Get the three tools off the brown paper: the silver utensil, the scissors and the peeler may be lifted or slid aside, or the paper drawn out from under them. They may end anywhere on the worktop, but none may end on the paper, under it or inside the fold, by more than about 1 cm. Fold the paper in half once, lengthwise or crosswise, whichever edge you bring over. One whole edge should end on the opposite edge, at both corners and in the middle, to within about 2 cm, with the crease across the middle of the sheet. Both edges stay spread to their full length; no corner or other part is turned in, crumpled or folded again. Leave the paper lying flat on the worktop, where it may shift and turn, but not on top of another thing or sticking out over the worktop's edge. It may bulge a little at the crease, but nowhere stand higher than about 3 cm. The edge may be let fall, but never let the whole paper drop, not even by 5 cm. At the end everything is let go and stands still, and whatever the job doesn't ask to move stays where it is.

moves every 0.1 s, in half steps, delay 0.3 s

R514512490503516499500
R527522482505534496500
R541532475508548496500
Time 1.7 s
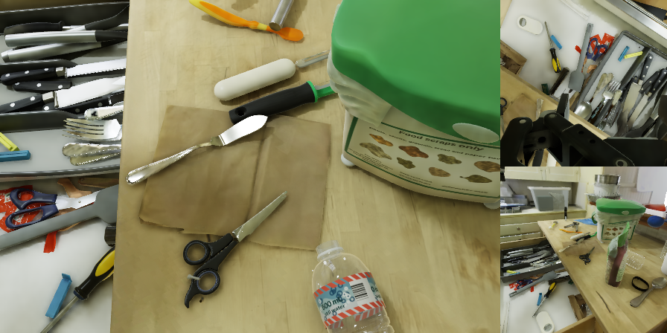C562 R412569338500598481443515581088e311506287

R550540473510554492500
R553542476512558493500
R553542476513558492500
R552540477513560492500
R552540477513560492500
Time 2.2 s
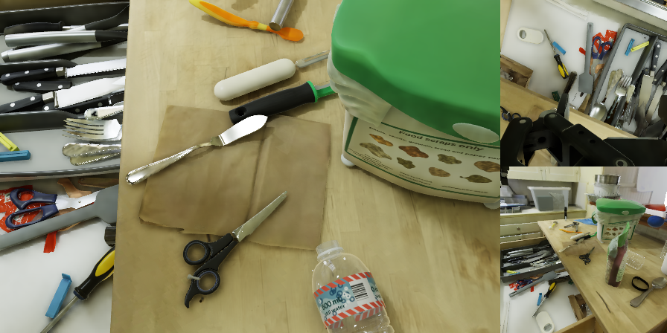C562 R417573334499599483461515591088e312506290

R549540478513560492500
R550540476513560492500
R550540476510560492500
R552538477510560492500
R552538477510560492500
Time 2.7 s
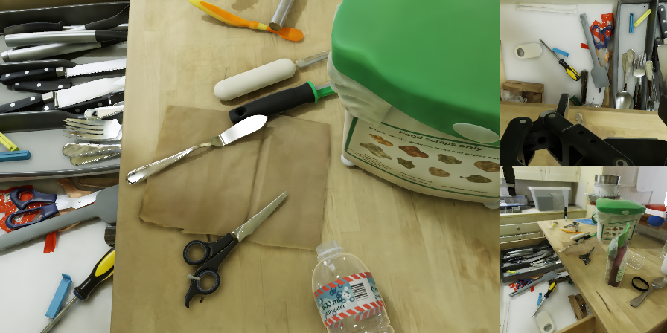C562 R425579329498599489493511599088e315505293

R552538477513560492500
R553540476513560492500
R553540476513560492500
R551540474513560492500
R551540474511558491500
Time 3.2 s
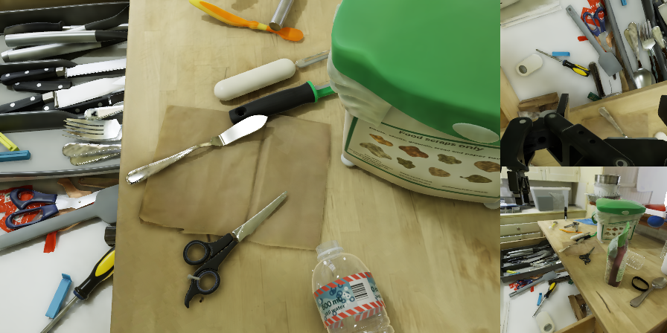C562 R433586324499600494529506596088e319503296

R551540474510560492495
R551538474510560492495
R553538476512560493500
R554538474513560492500
R554540474512560493500
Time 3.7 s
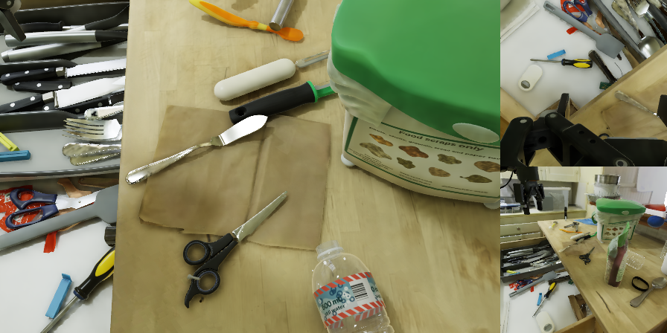C562 R443594317503600500563498577085e325502298

R552540473511560495500
R552540473511560498500
R555540472510560500500
R557538473510560500500
R561536474510560500500
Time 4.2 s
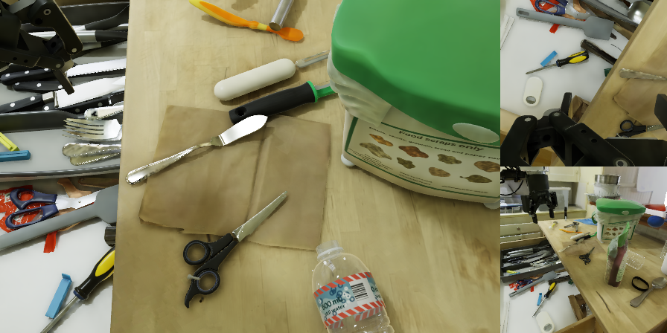C562 R451601312507600504586492550082e332501299

R564536473510560500500
R564536473510560500500
R564536473512560501500
R564536473512560501500
R567534473512562501500
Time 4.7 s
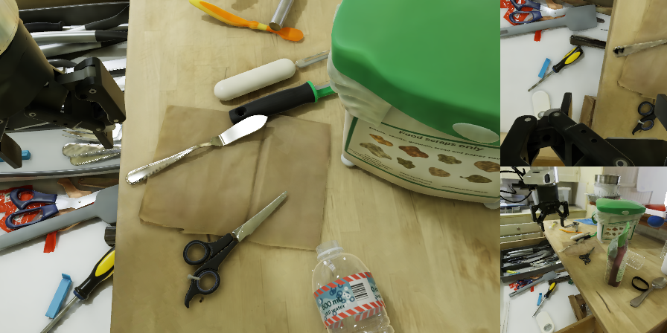C562 R459609306508600506598491516082e342501299

R567536473509562501500
R566536470509562501500
R566536470510560500500
R566536470510560500500
R566536470510560500500
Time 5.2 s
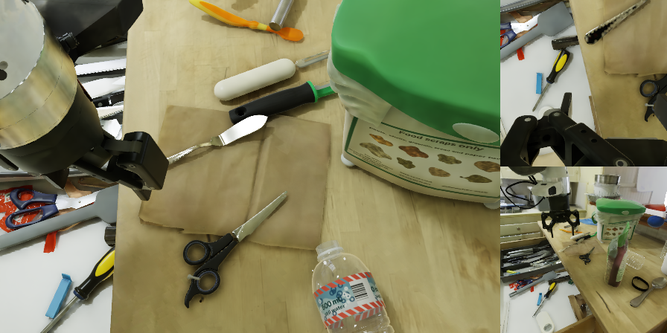C562 R468616301509599507597492479082e352502298

R566536470510560500500
R566536470510560500500
R564536471510558500495
R558532475510552500495
R553526478508544498500
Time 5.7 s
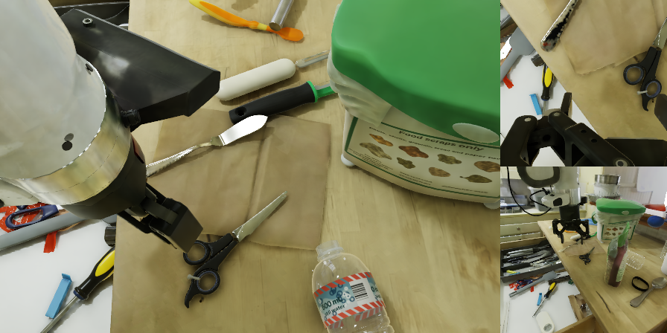C562 R476623295511599508584495446082e363505296

R541516487506532499500
R537510489504526498500
R533508491504524498500
R533506491504524498500
R531508490504522498500
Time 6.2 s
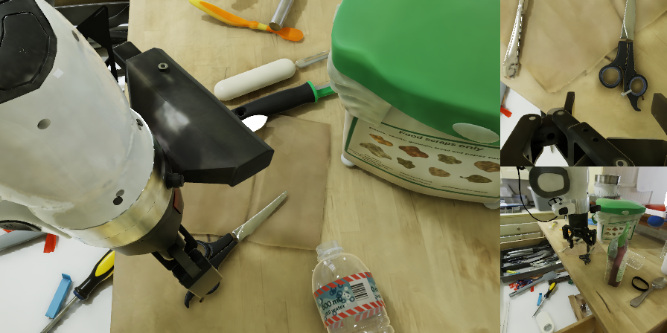C562 R483629291512599508567498426077e371508295

R530508491504522498500
R530510491505522496500
R528508495505518496500
R524504497504512498500
R520500499502508497500
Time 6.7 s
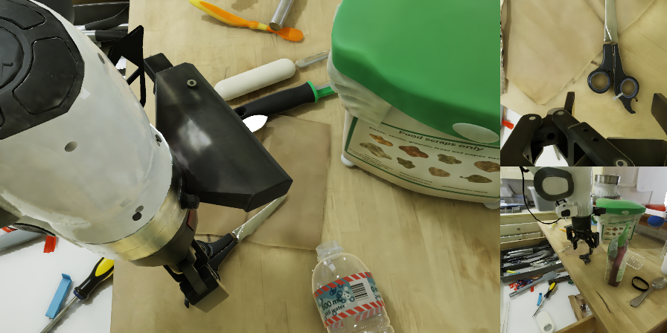C562 R486630289513599508558499418077e374510294

R517498500502506497500
R514496500502506497500
R514496500502506497500
R512498501
R509500501
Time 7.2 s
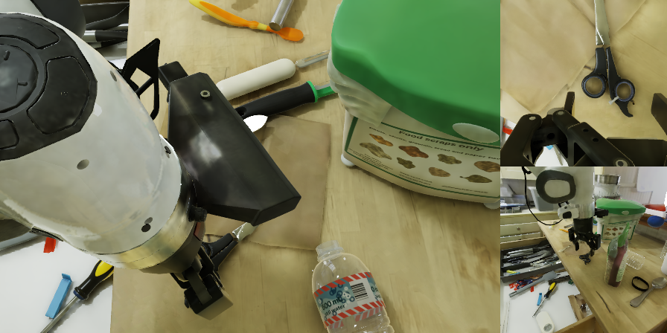C562 R488632288513599509554500416077e375510294

R505502503
hold
hold
hold
hold
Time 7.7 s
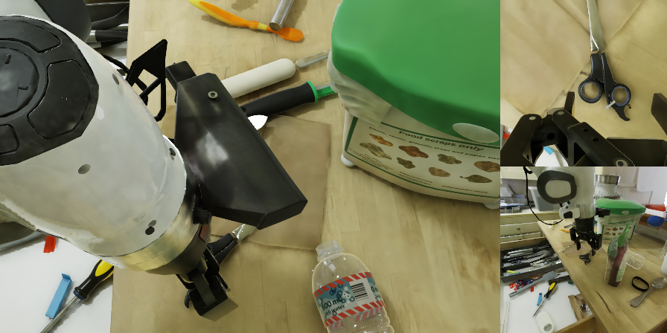C562 R489631288515598509552500415077e376511294

hold
R498504499
R500510500
R499516502
R499518502
R499522502
R497522501
R497518501
R496518502
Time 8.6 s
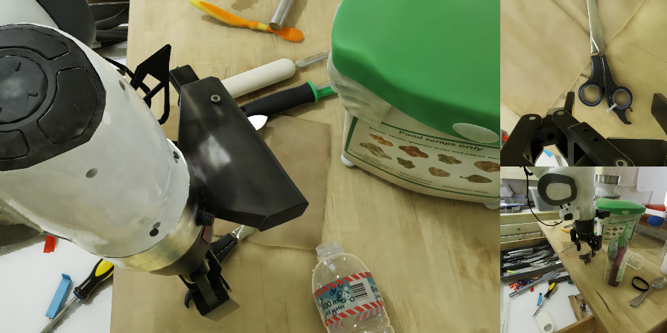C562 R490633288515598509552500414077e377511294

R496518502
R496514502
R494516501
R494518501
R494514501
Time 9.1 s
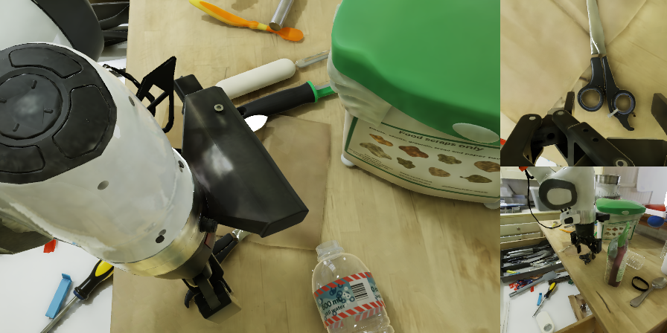C562 R490636288515599509551500414077e379512294

R493516500
R493518500
R493514500
R492518502
R492518502
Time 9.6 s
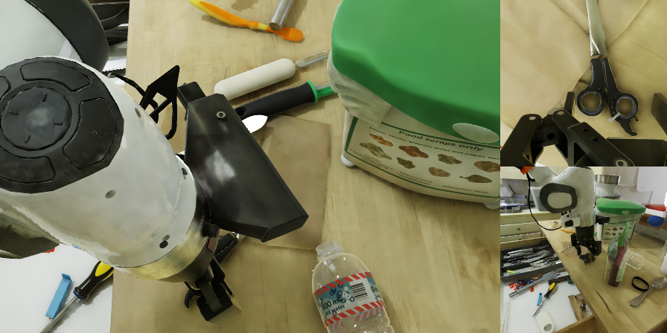C562 R490639288515599509551500414077e380513294

R492516502
R492518502
R492522502
R490522500
R490528500
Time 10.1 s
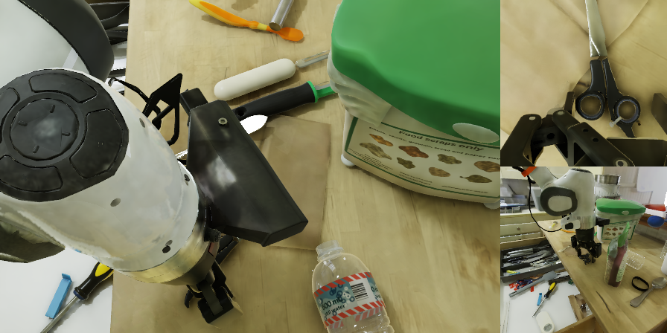C562 R490641288515598509551500414077e382514294

R500500500500500500500
hold
hold
hold
R493496503500498500495
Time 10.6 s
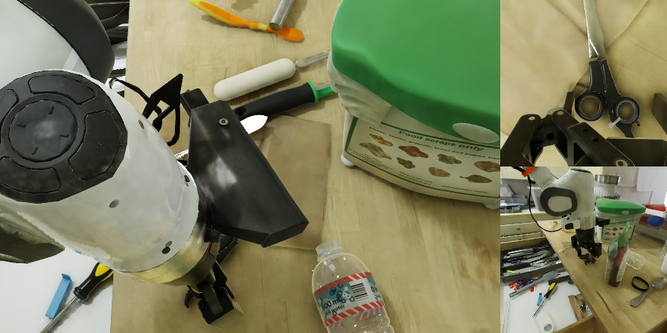C562 R491641288515598509550500413078e382514294

R488492504499494502495
R488492504499494502460
R486494503501496503460
R484496502501496503460
R484500499499496504460
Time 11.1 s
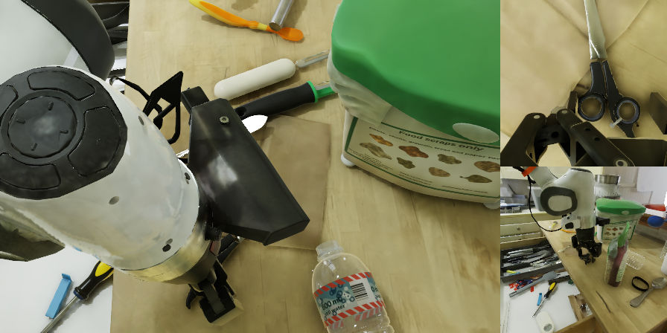C562 R491640289516598509550500414072e382514294

R484500499499496504460
R484500499499496504460
R484500499
R484500499
R484500499
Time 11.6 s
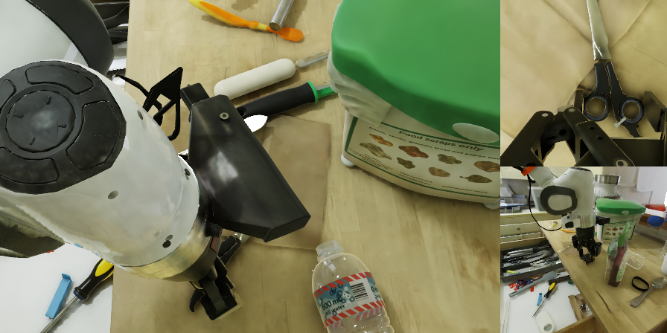C562 R491640289516598509550500414062e381514294

R487500498
R489500498
R491500499
R493500500
R494500498
hold
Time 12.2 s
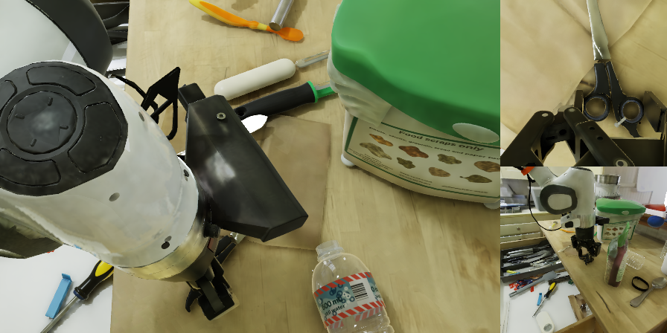C562 R490640289514599509552501414062e381514294

hold
hold
hold
hold
hold
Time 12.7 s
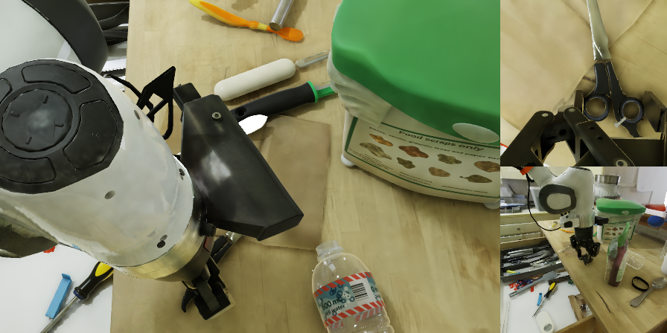C562 R489640289514599509552501415062e380513294

hold
R498472499
R495444497501504498490
R475444483501520498490
R458448469499536497490
R454464454499550497490
R458476447499556497490
R479482464499544497490
R494492467499540494490
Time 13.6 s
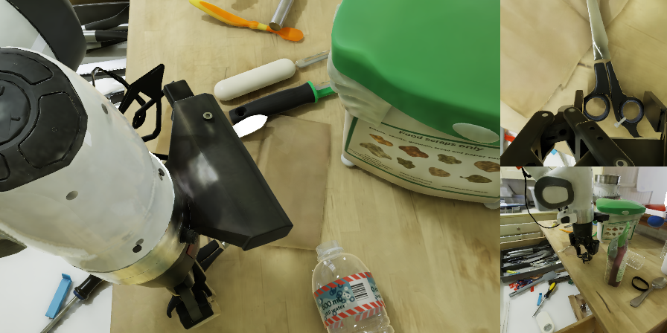C562 R485635285514599508545501410062e376511294

R503498471497538493490
R508500474497534493490
R512506482498524492490
R517508492498514492490
R521512497498510492490
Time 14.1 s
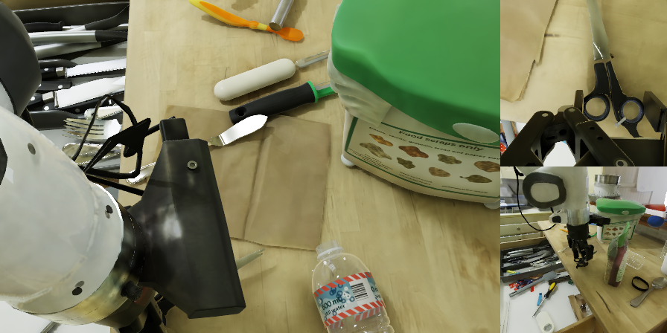C562 R478635277513599504521501402062e371508293

R523510501498508492490
R526512501500506493490
R526514501500506493490
R528512502500506493490e523510516
R528510502500506493490e522510517
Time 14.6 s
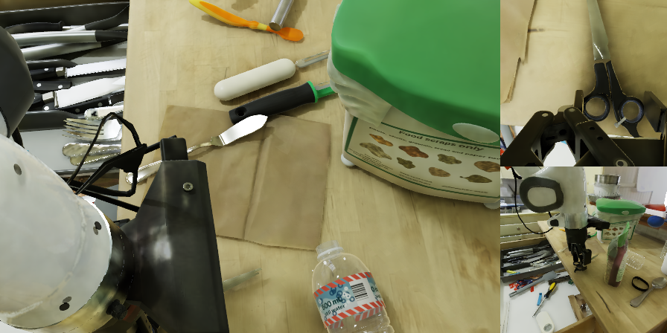C562 R477637275514599503515501401062e371508293

R531508504498504492490
R531506504498502492490
R530504501500502490490
R529502500501502491517
R529500500501502491517
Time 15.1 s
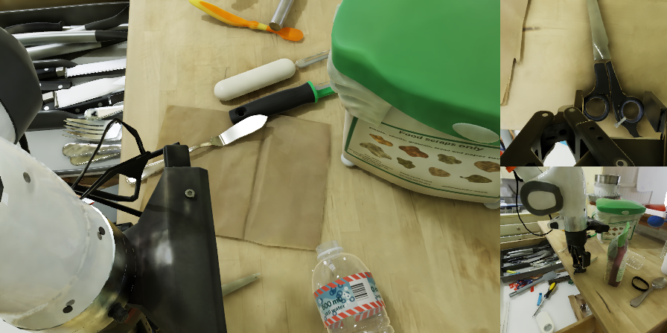C562 R476639275513599502514500401062e373509294

R529500500500502493517
R529500500500502493512
R523500501
R519502501
R514500500
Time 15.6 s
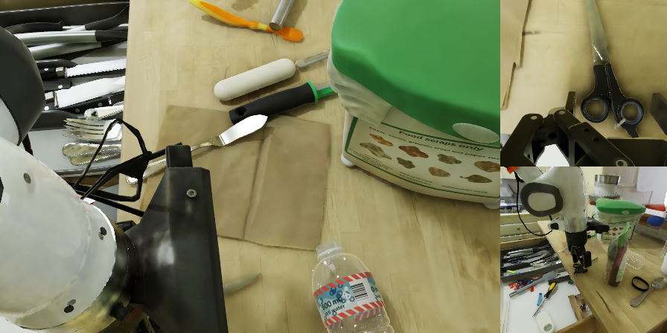C562 R478640275515599502513500401078e373509295

R510500500
R506498499
hold
hold
hold
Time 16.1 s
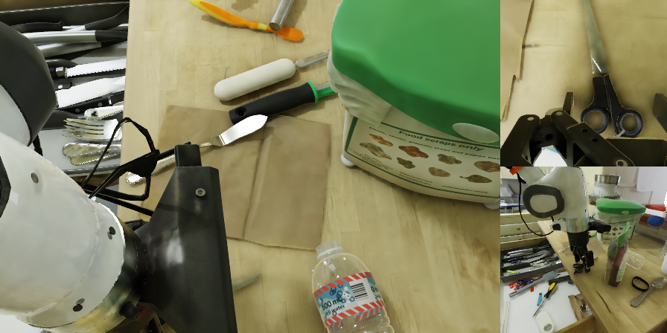C562 R480640275517599502513500401079e375510295

R496500499
R494500501
R494500501
R496500502
R496500502
R496500502
R496500502
R496500502
R496500502
R496500502
R494500501
R496500499
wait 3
R499468502
R499438502
R501430530500494500492
R505430557498488499492
R504450561498488499494
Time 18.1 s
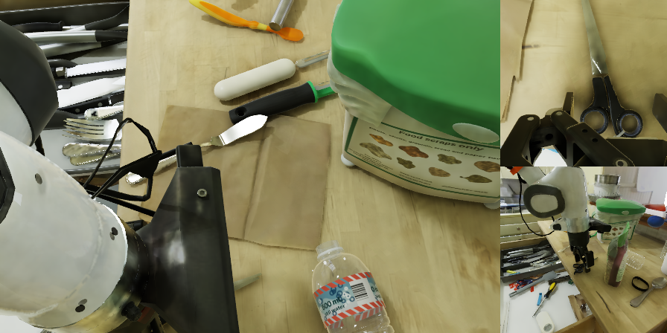C562 R480639275516599503513500401079e374510295

R505472574498486499491
R504488580497486501491
R502496579497486501493
R503498584497486501491
R504498587497486501491
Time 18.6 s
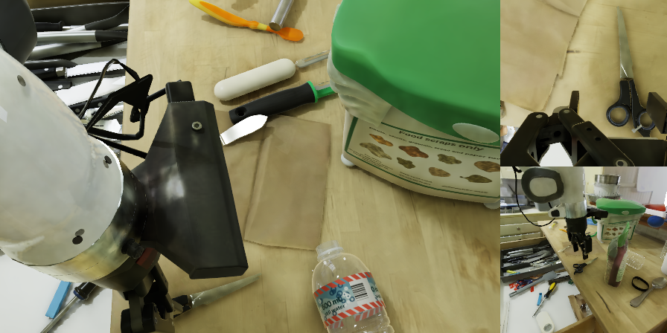C562 R481630285517598505521501402066e369507297

R504498583497486501492
R505500585497486501491
R507500582497486501491
R508500578496488499492
R509500554496492499500e508504524
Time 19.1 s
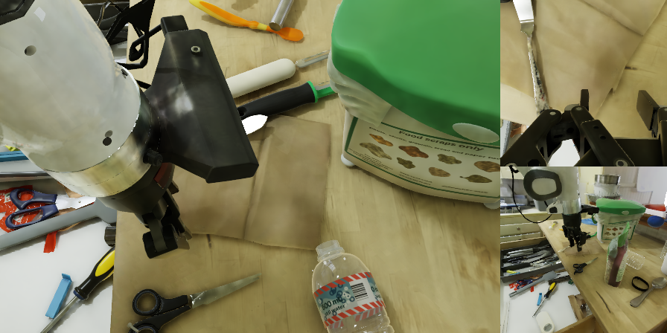C562 R482630302516598507533502406052e369507300

R513500545496494499491e510506524
R516502537497496501491
R517502536498496499493
R519504532
R518504527500498500500
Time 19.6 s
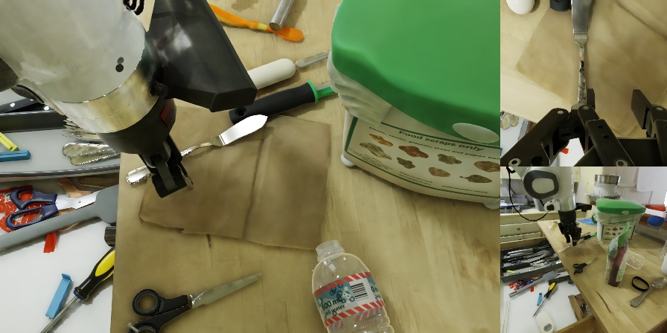C562 R481630315515599508542501409038e369507303

R519504522
R519504522500500500500
R519504522
R518502524500498500500
R517502521
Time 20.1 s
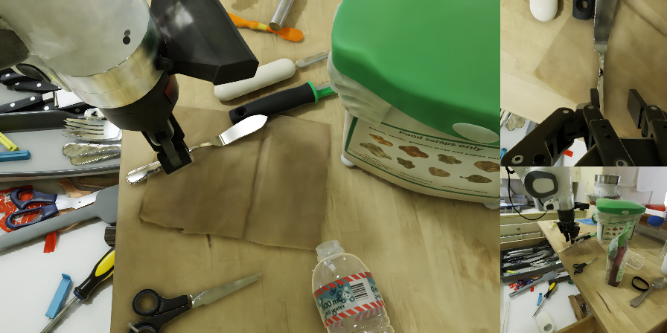C562 R481630320515599508545500411034e369508304

R516502516
R515502513
R515504510
R514504507
R514504507
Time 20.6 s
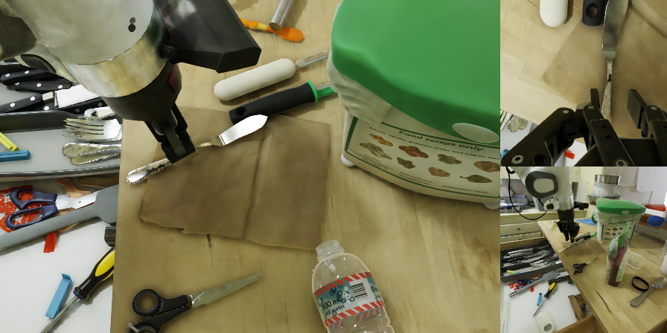C562 R481630323515598508547500411034e369508305

R514502507
R513502506
R509502504
R506502502
hold
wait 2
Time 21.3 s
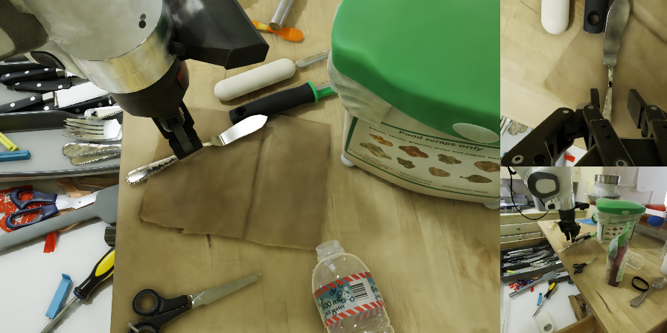C562 R483630324515598508547500412034e371508306

R497498498
R497498498
hold
hold
hold
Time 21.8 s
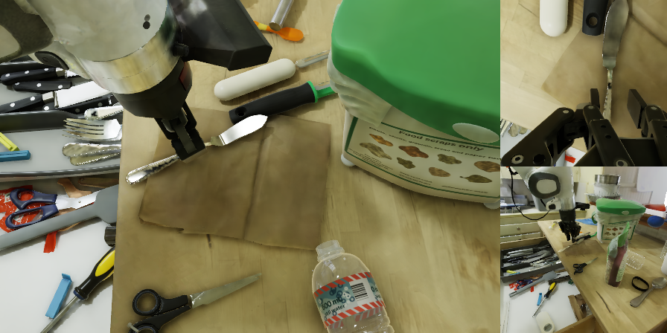C562 R484631324515599508546500411034e371509306

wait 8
R494508498
R492518497
R492524497
R494526498
R501526498
R507528500
R512530501
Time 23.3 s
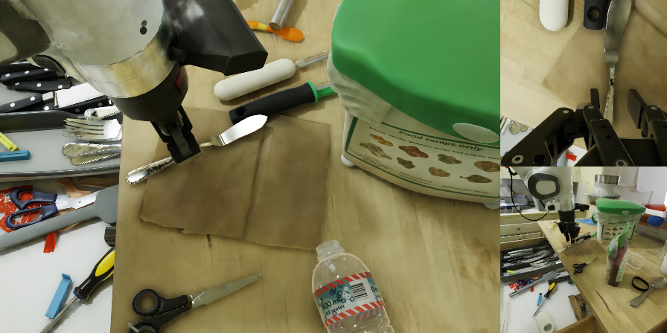C562 R482632323514599508546501411035e371509306

R514530500
R516526501
R516522501e516510518
R516518501e515508517
R518514502499498494500
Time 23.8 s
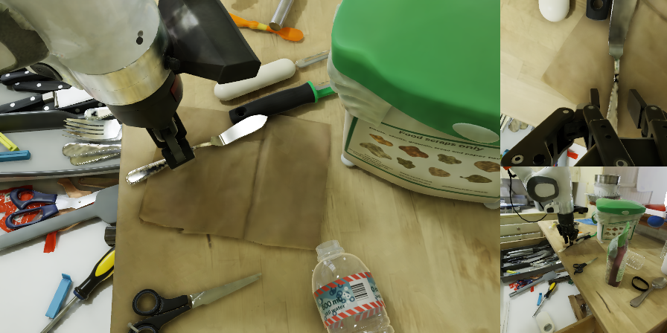C562 R480635323513599508546501411035e372509306

R519514501499496494500
R517514500499496494500
R516512498499496494500
R511510498
R507504500
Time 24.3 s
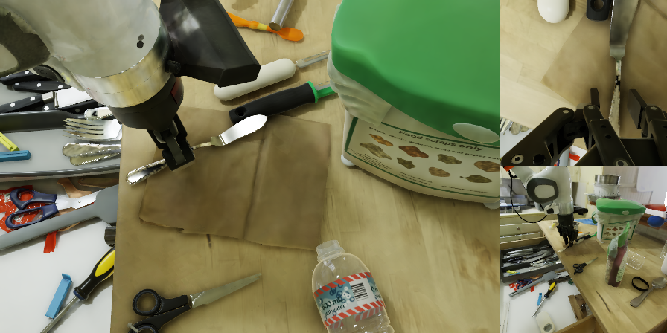C562 R481636324513599508545501411035e372509307

R504500501
R502496501
R502496501
R502496501
hold
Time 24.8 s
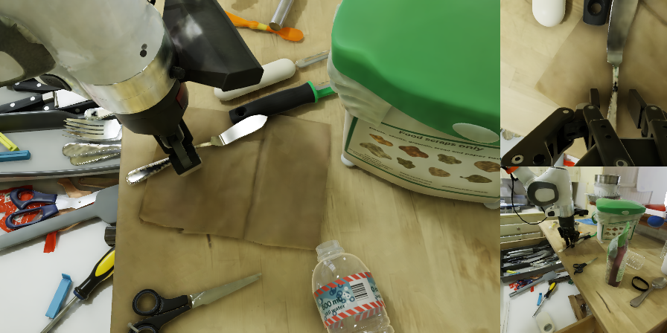C562 R482638323515599508546500411035e374510308

hold
hold
R497500501500500500465
R497500501500500500465
R497500501500500500467
R497500501500500500477
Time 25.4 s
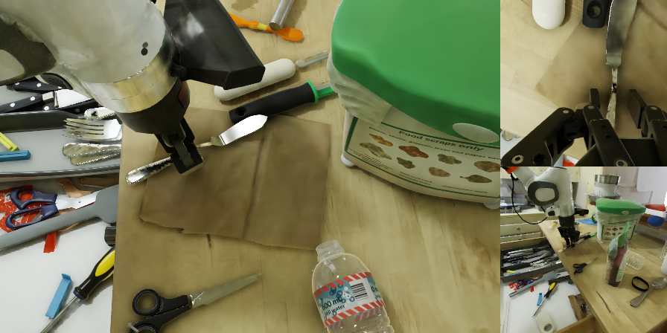C562 R483637323516598508546500411034e374510308

R497500501500500500486
R497500501500500500493
R497500501500500500493
R497500501500500500493
hold
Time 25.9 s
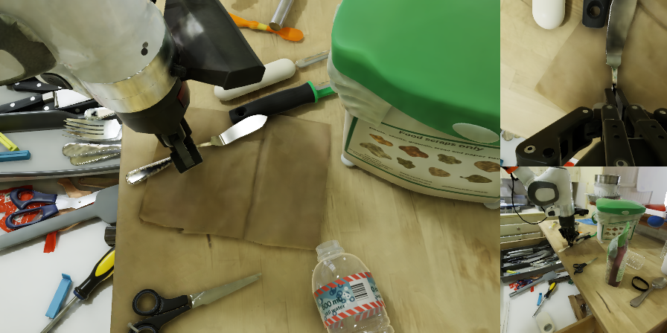C562 R483637323516598508546500411006e374510308

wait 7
R497470501
R497442501
R492428509499492502493
R483424515501484503493
R475442522499470504493
R473462525498458503493
R468482529498448503493
R466492532498444503493
R464496536499444504493
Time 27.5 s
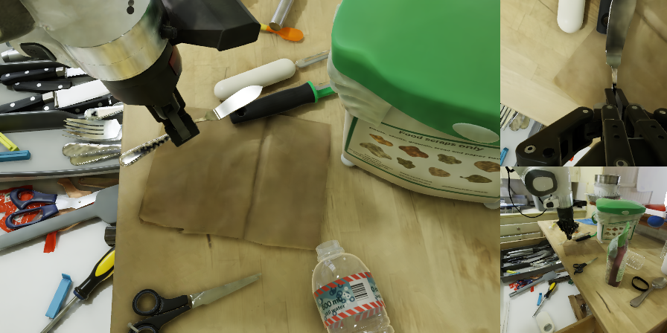C562 R481628327516598510554500416006e368507306

R464496536499444504493
R466494540499444504493
R466494540502444504493
R468494544502444504493
R470494545502444504493
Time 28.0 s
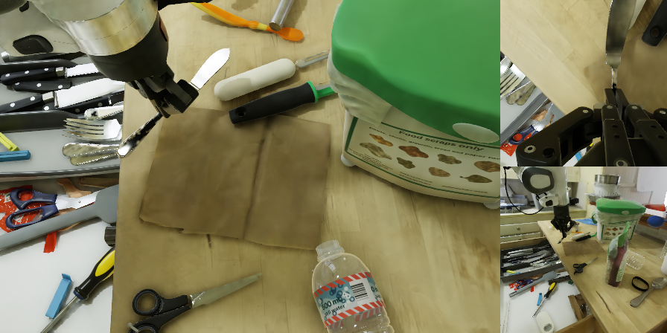C562 R477627333512598512577498436006e366507306

R471498560502444504493
R471500575501444506493
R479498563501460506493
R488502571499460504493
R497506573499462504493
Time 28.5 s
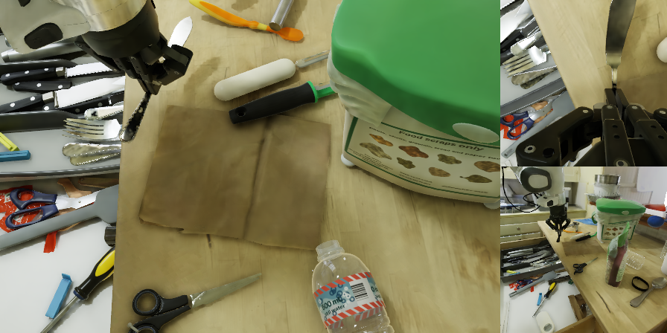C562 R471628342507599516596498470006e366507307

R501510566499464504493
R506520559501468506493
R508526552501472506493
R510528543501476506493
R510522531499482504493
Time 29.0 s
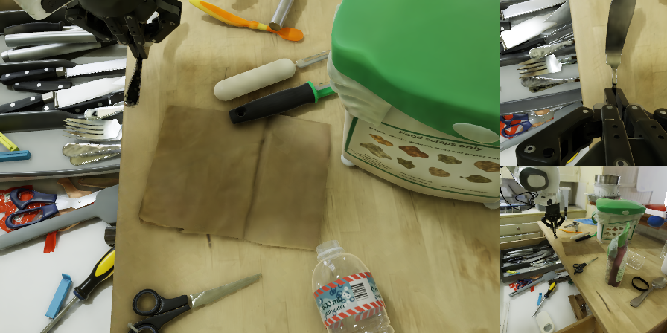C562 R467628355503599517600498495006e366507310

R513522521499490504493
R513522513499494504493
R513524509
R514520507
R516520508
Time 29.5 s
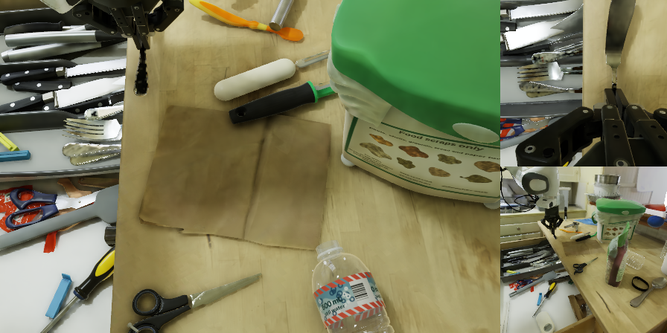C562 R466632361500599517600498507006e369509313

R518520510
R518520510
R519518508
R519516508
R519514508
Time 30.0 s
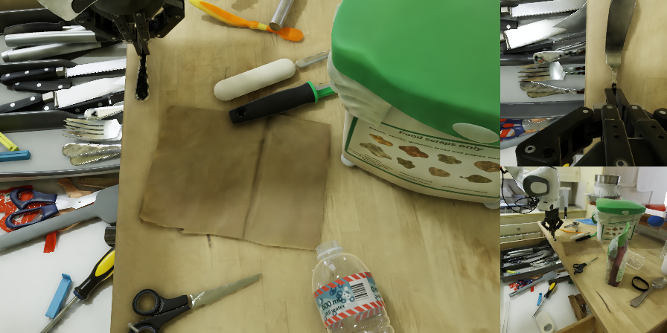C562 R466635361499599516600500508006e371510314

R519510508503500499528
R519508508503500499528
R519506508503500499528
R517506507502500501519
R517506507502500501510
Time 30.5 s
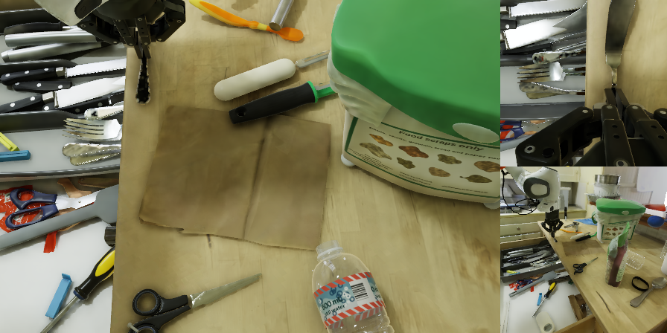C562 R466636361498599516600500508007e372510314

R515506506
R512506503
R507504500
hold
hold
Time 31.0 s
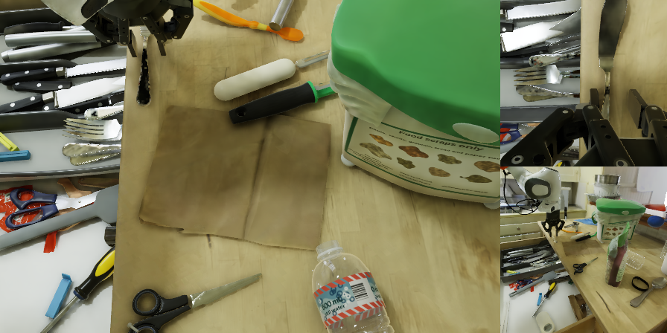C562 R467637362499599517600500507035e373511315

R497496498
R494496498
R493496500
R493498500
R494498498
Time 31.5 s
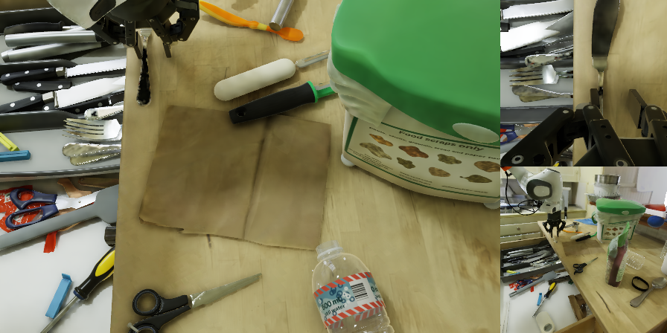C562 R469638363499599517600500507035e374512315

R494496498
R495496497
R497496498
R498496499
R498496499
R497496501
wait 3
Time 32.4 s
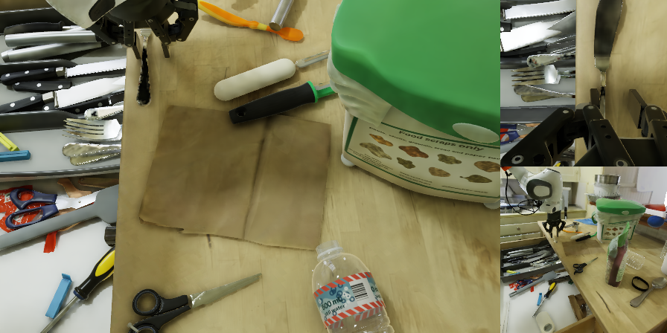C562 R468638362498599517600501507035e374512315

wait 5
R500476490
R502450479498502499500
R505450450494506498500
R510460422489512498500
R510480410487514498500
R509496402486516500500
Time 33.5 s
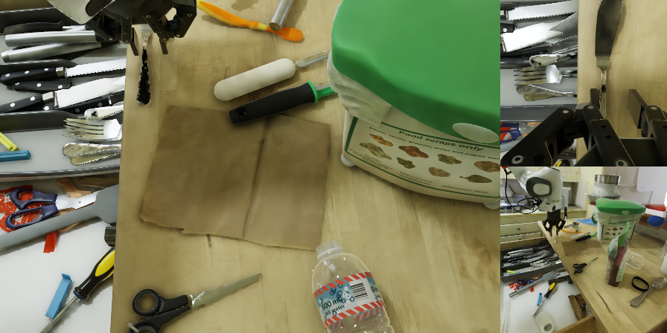C562 R468635362498598518600501507035e373511314

R508504399484518502500
R509504409484518502500
R510502407483518500500
R509500409484518499500
R508500414486516500500
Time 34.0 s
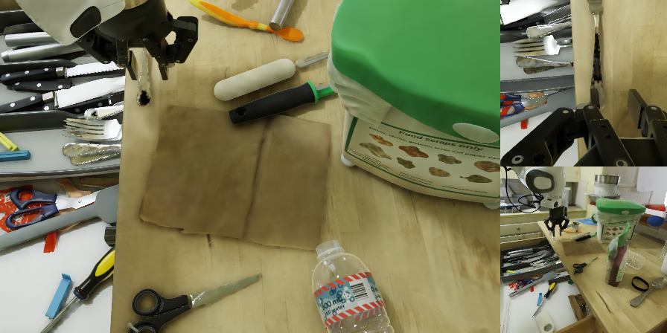C562 R470631346499599512600501501035e370509310

R504498437488512499500
R506498446491512499500
R504498455491510499500
R506498456491510499500
R505498457491510499500
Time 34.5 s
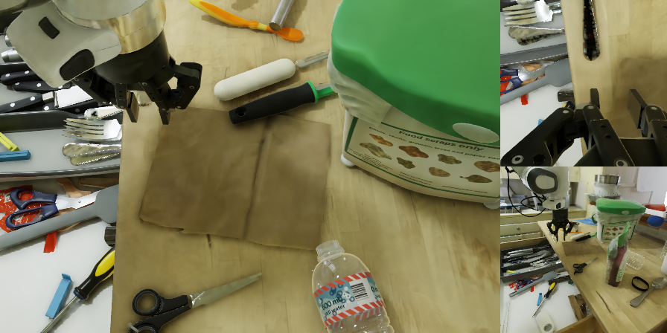C562 R471632332499600506600501493035e370508307

R504498462491508499500
R504496466491508499500
R504496469491508499500
R505496472491508499500
R505496472491508499500
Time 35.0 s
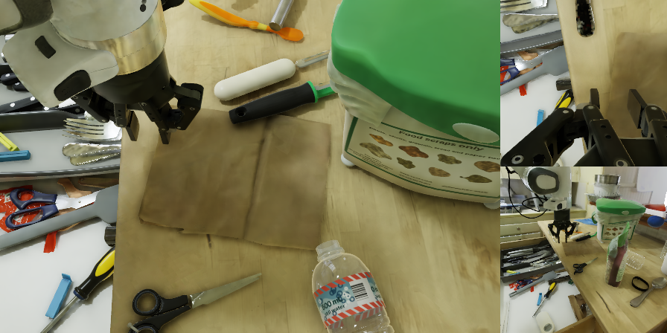C562 R472632326499600504599501490035e370508306

R504496473494506498500
R504496481494506498500
R503496485494504498500
R503496488494504498500
R502496489494504498500
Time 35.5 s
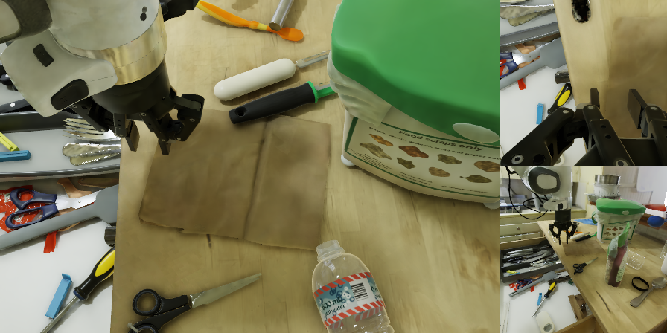C562 R472632323499600502599501488035e370508306

R502496489496504499500
R503496492
R501498496
hold
hold
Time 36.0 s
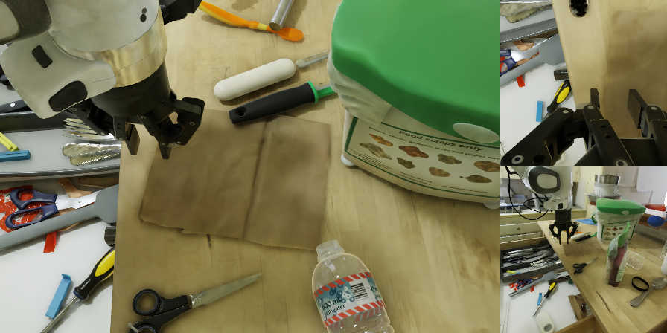C562 R472632321499600501599501487035e370508306

hold
hold
hold
hold
hold
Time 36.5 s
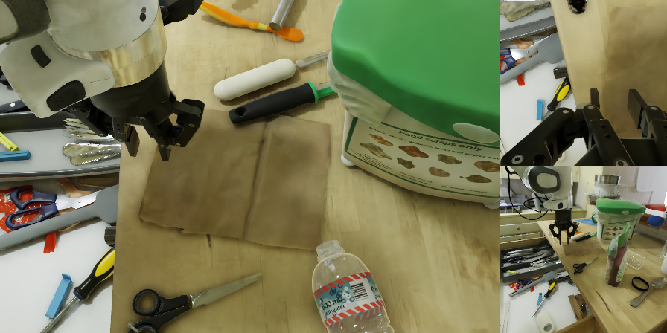C562 R472632321499600500599500486035e369508306

hold
R500510500
R500518500
R500524500
R503528499
R506530502
R511532502
R513534502
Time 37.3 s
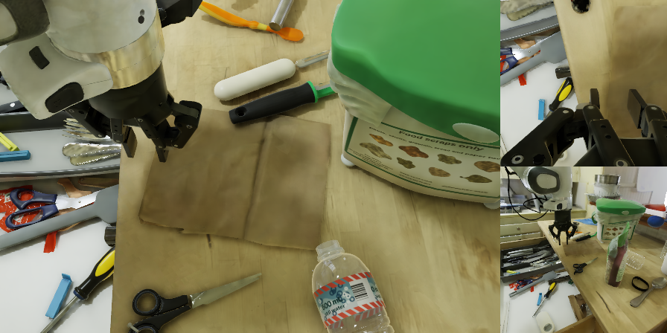C562 R471632321499600500599501486035e370508306

R515532503
R517526504502500494500
R517520504502500494500
R515516506502500494500
R515514506502500494500
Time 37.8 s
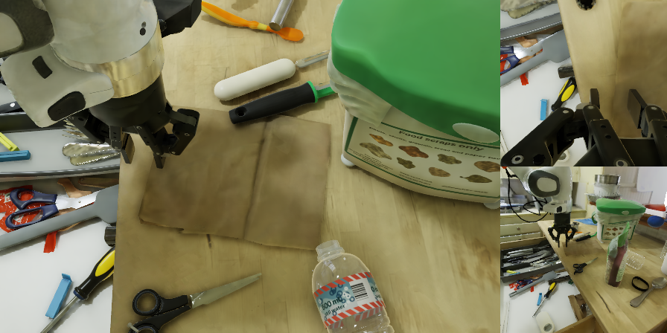C562 R470635320497600499599503486035e371508306

R515514506
R511514505
R507512505
R504506505
R502502504
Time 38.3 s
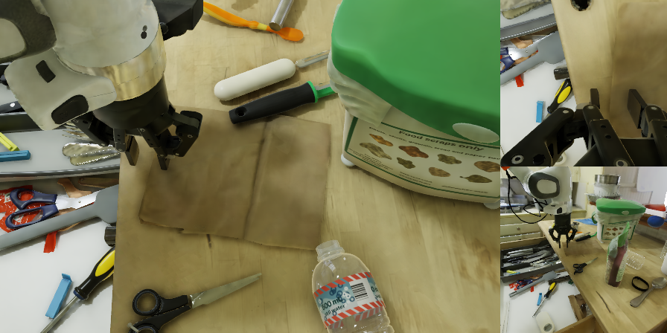C562 R472637320499600499599500486035e371509307

hold
hold
hold
hold
hold
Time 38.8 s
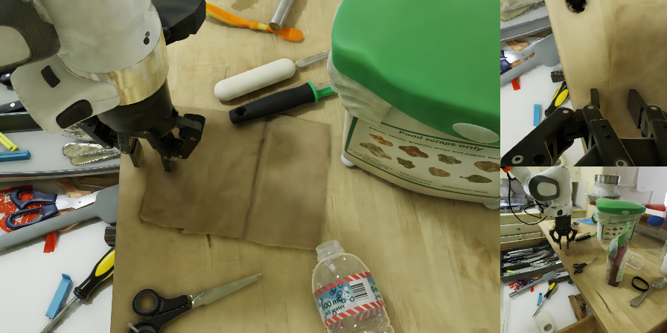C562 R472638321500600499599500485035e372509307

hold
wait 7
R498498499500500500465
R498498499500500500465
R498498499500500500468
R498498499500500500477
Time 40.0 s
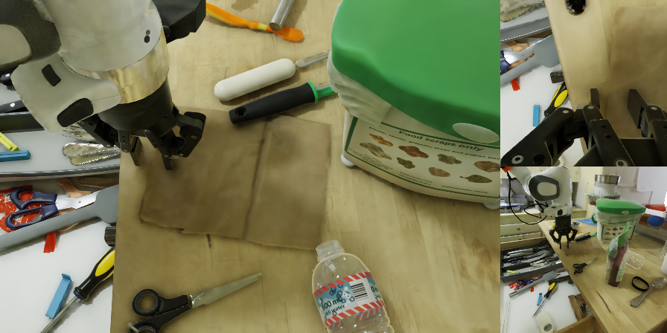C562 R473638321500600499599500486033e372509307

R498498499500500500486
R498498499500500500491
R498500499500500500491
R498500499500500500491
hold
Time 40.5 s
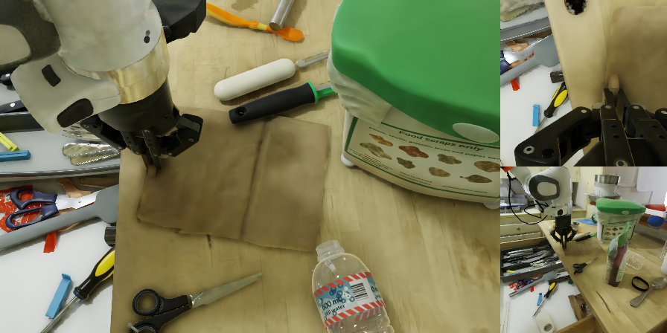C562 R473638321500600499599500486009e372509307

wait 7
R482482495499498502491
R465466491499496502491
R438466477499490502491
R415470464499484502491
R418482461499484502491
R411488456499482502491
R411492454499482502491
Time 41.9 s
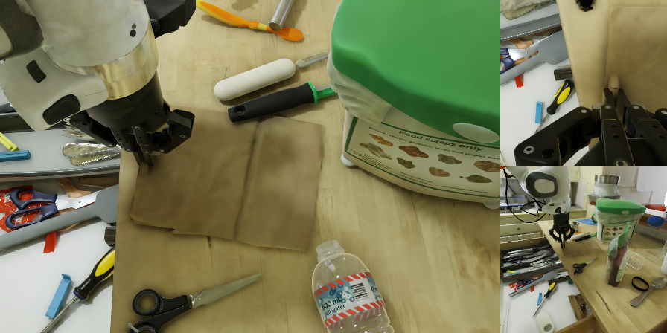C562 R469635320501600500599499488009e368508305

R423494460498484499491
R422490459499482497491
R421486456499480497491
R432486461499482494491
R464456471499488494491
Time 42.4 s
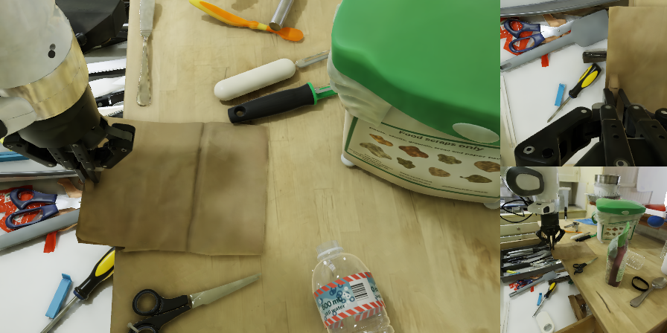C562 R454633313498600500600502499009e357503299

R495426482501492496491
R533406491
R555400494
R577414494
R587432496
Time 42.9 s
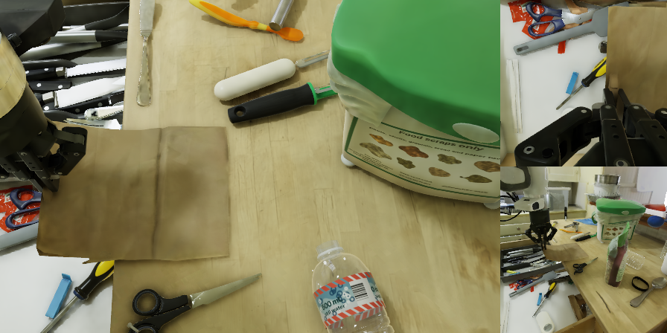C562 R446628309500600501600500507009e345502294

R579458498
R588480502497502505491
R597496503497502508491
R589502505497502508491
R596514505497502508491
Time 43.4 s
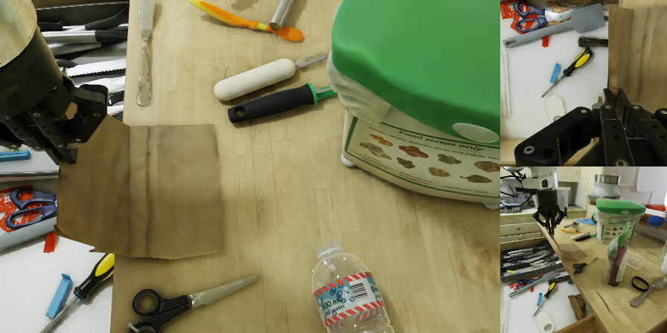C562 R457612309503600501600497508009e345502294

R602524507497500508491
R590526506497500508491
R593538505497500508491
R596550505497500505491
R584548504497502505491
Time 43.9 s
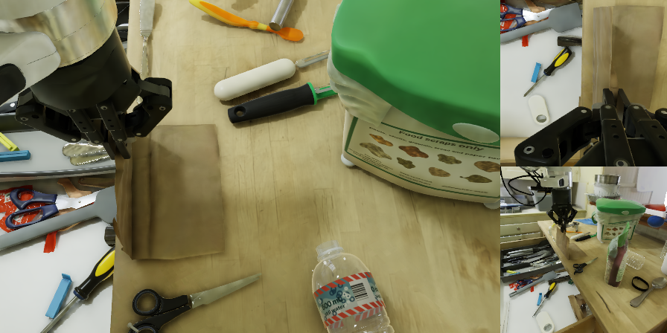C562 R471612310503600501600497508009e357504299

R581560502497502505491
R579568501
R573566499
R567566497
R559562499
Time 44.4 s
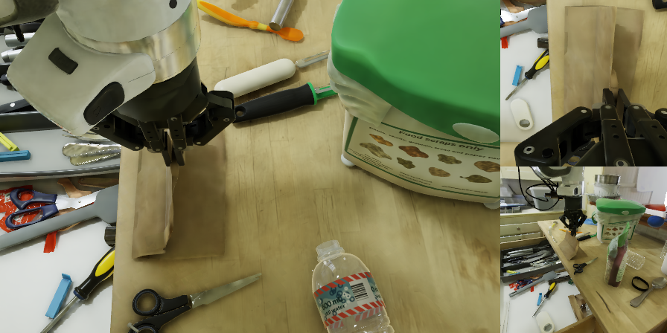C562 R483618311501600501600499508009e371508304

R550554501
R543548500
R539540503
R535536502
R532530503
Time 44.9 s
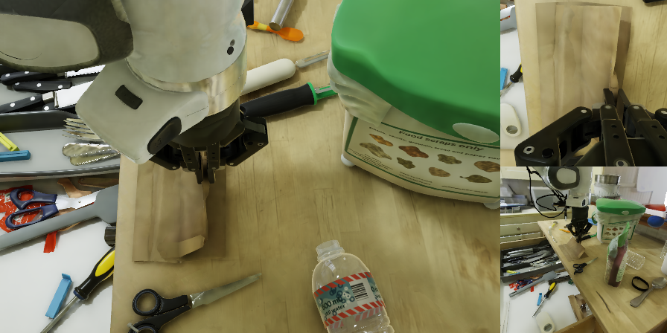C562 R489628311499600500600501507009e380514307

R529530503
R527530504
R525526502
R524524504
R522524503
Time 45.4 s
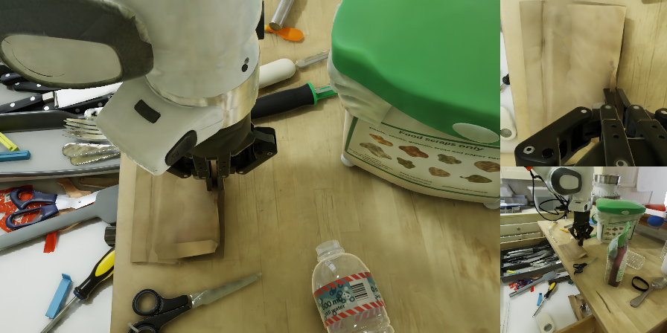C562 R491632311499600500600501507009e383516308

R522522503
R522522503
R522518503499500497527
R522516503499500497527
R522516503498500499526
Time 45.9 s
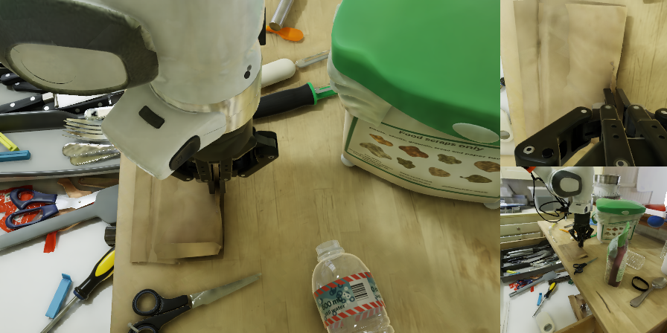C562 R492634311499600500600501507009e384517308

R521516502498500499518
R518514502498500499509
R513510502
R509506501
hold
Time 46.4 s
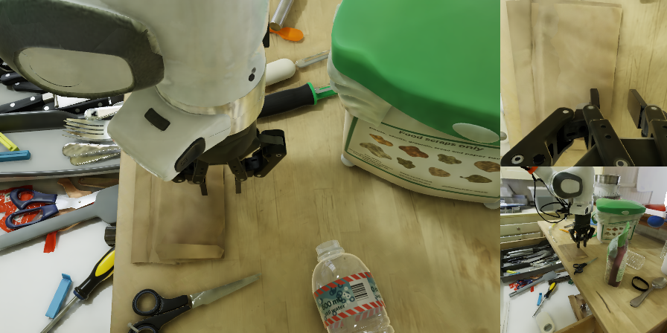C562 R493635311500600500600500507035e386517309

hold
R497496501
R496496499
R496496499
R496496499
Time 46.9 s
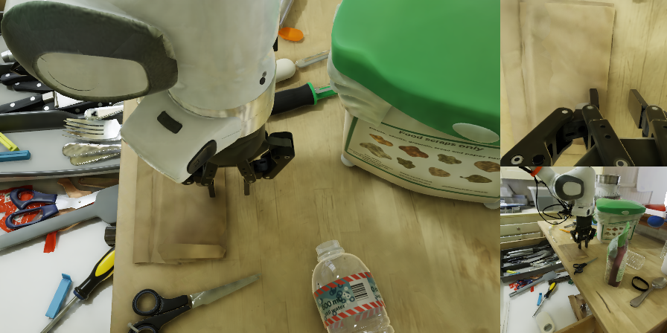C562 R495637311500600499600500508036e387519309

R496496499
R496496499
R496496499
R496496499
R496496499
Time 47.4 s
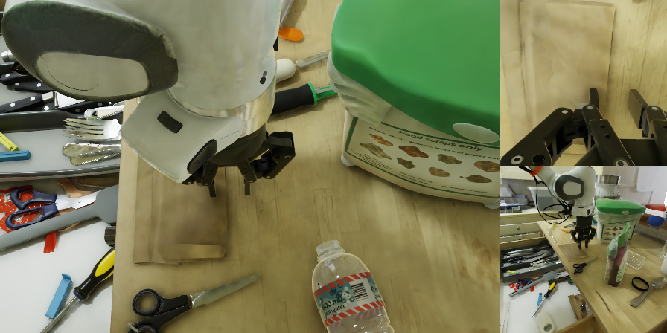C562 R495637311500600499600500508036e387519309

R496496499
R496498499
R494498498
R493500500
R493500500
R493502500
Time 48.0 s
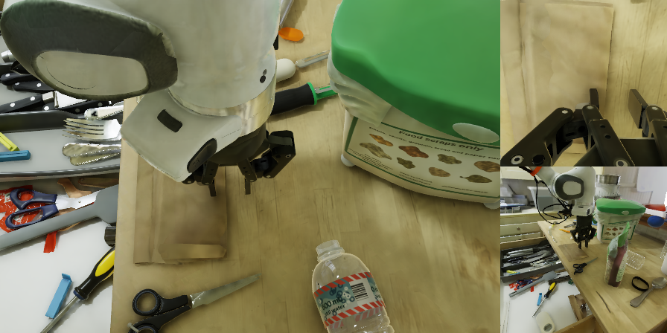C562 R495636311500600499600500508036e387519309

R494500498
R496500499
hold
hold
hold
hold
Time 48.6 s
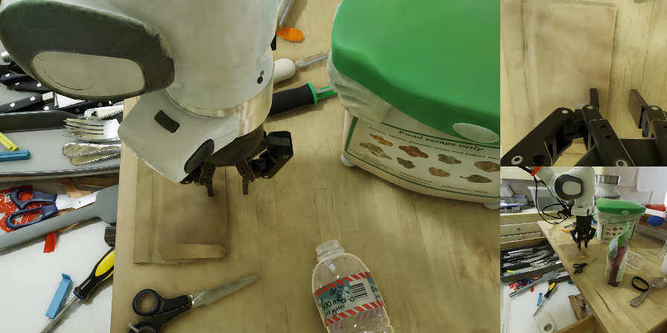C562 R495636311500600499600500507036e387518309

R497470501
R493440500
R466416501500500500507
R442404499500500500507
R411408500497500501514
R387416498497500501508
R374424501497502501515
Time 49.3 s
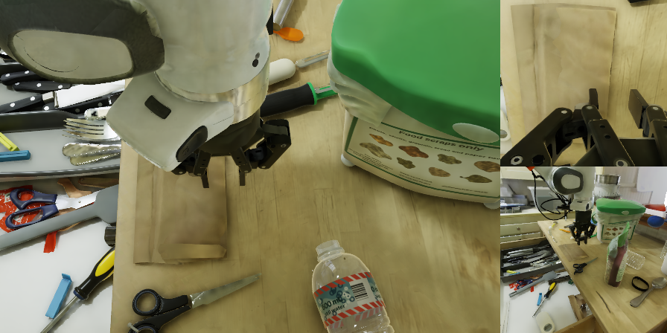C562 R493629312500600501600500508040e383515308

R369428500497502501508
R402450498498502499507
R439470497
R472488495
R492500494
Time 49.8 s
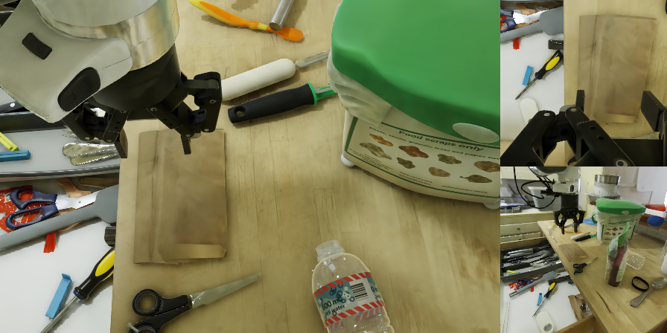C562 R475614312499600501600501509060e365506302

R502504494494504498500
R506502495494504498500
R509500497
R508498498
R508498498
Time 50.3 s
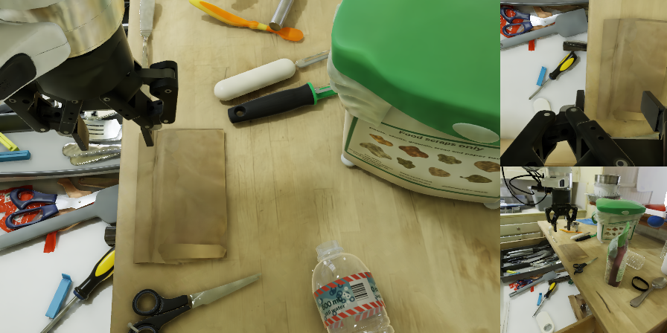C562 R468612312499600501600501509060e357503299

R508498498
R509498501
R509498501
R506500502
R504500501
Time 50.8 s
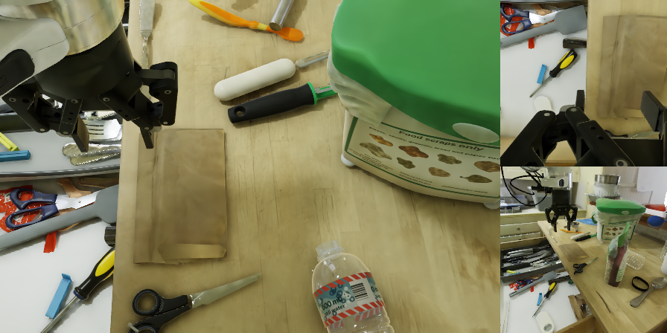C562 R469612312499600499600501507060e357503299

R504502501
hold
hold
hold
hold
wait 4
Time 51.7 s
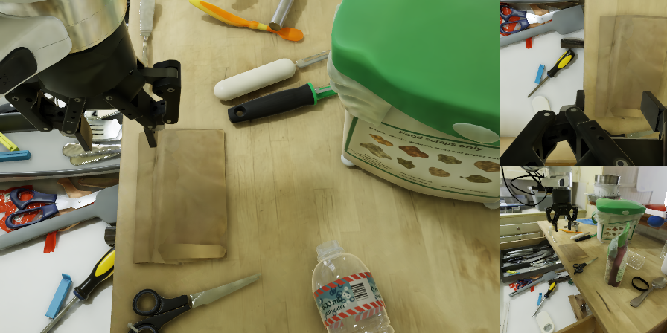C562 R470612312500600499600500507060e358504299

hold
hold
hold
hold
hold
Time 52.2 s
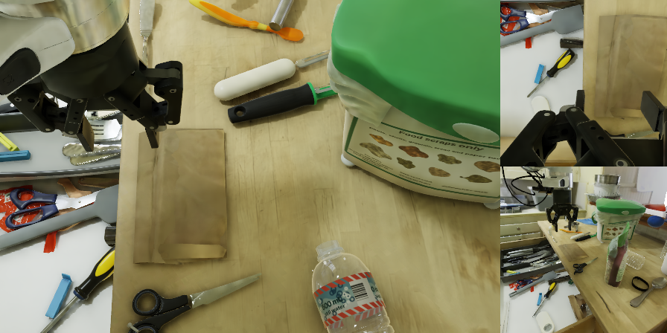C562 R470612312500600499600500507060e358504299

hold
hold
hold
hold
hold
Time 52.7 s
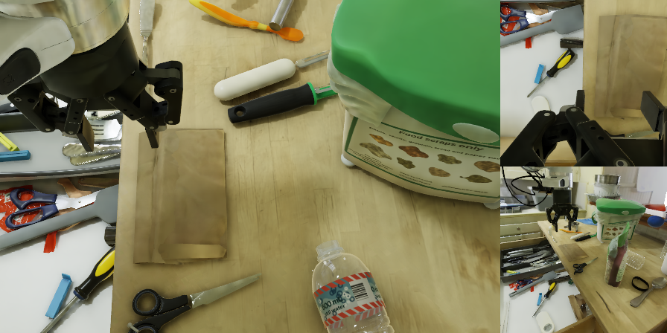C562 R470612312500600499600500507060e358504299

done
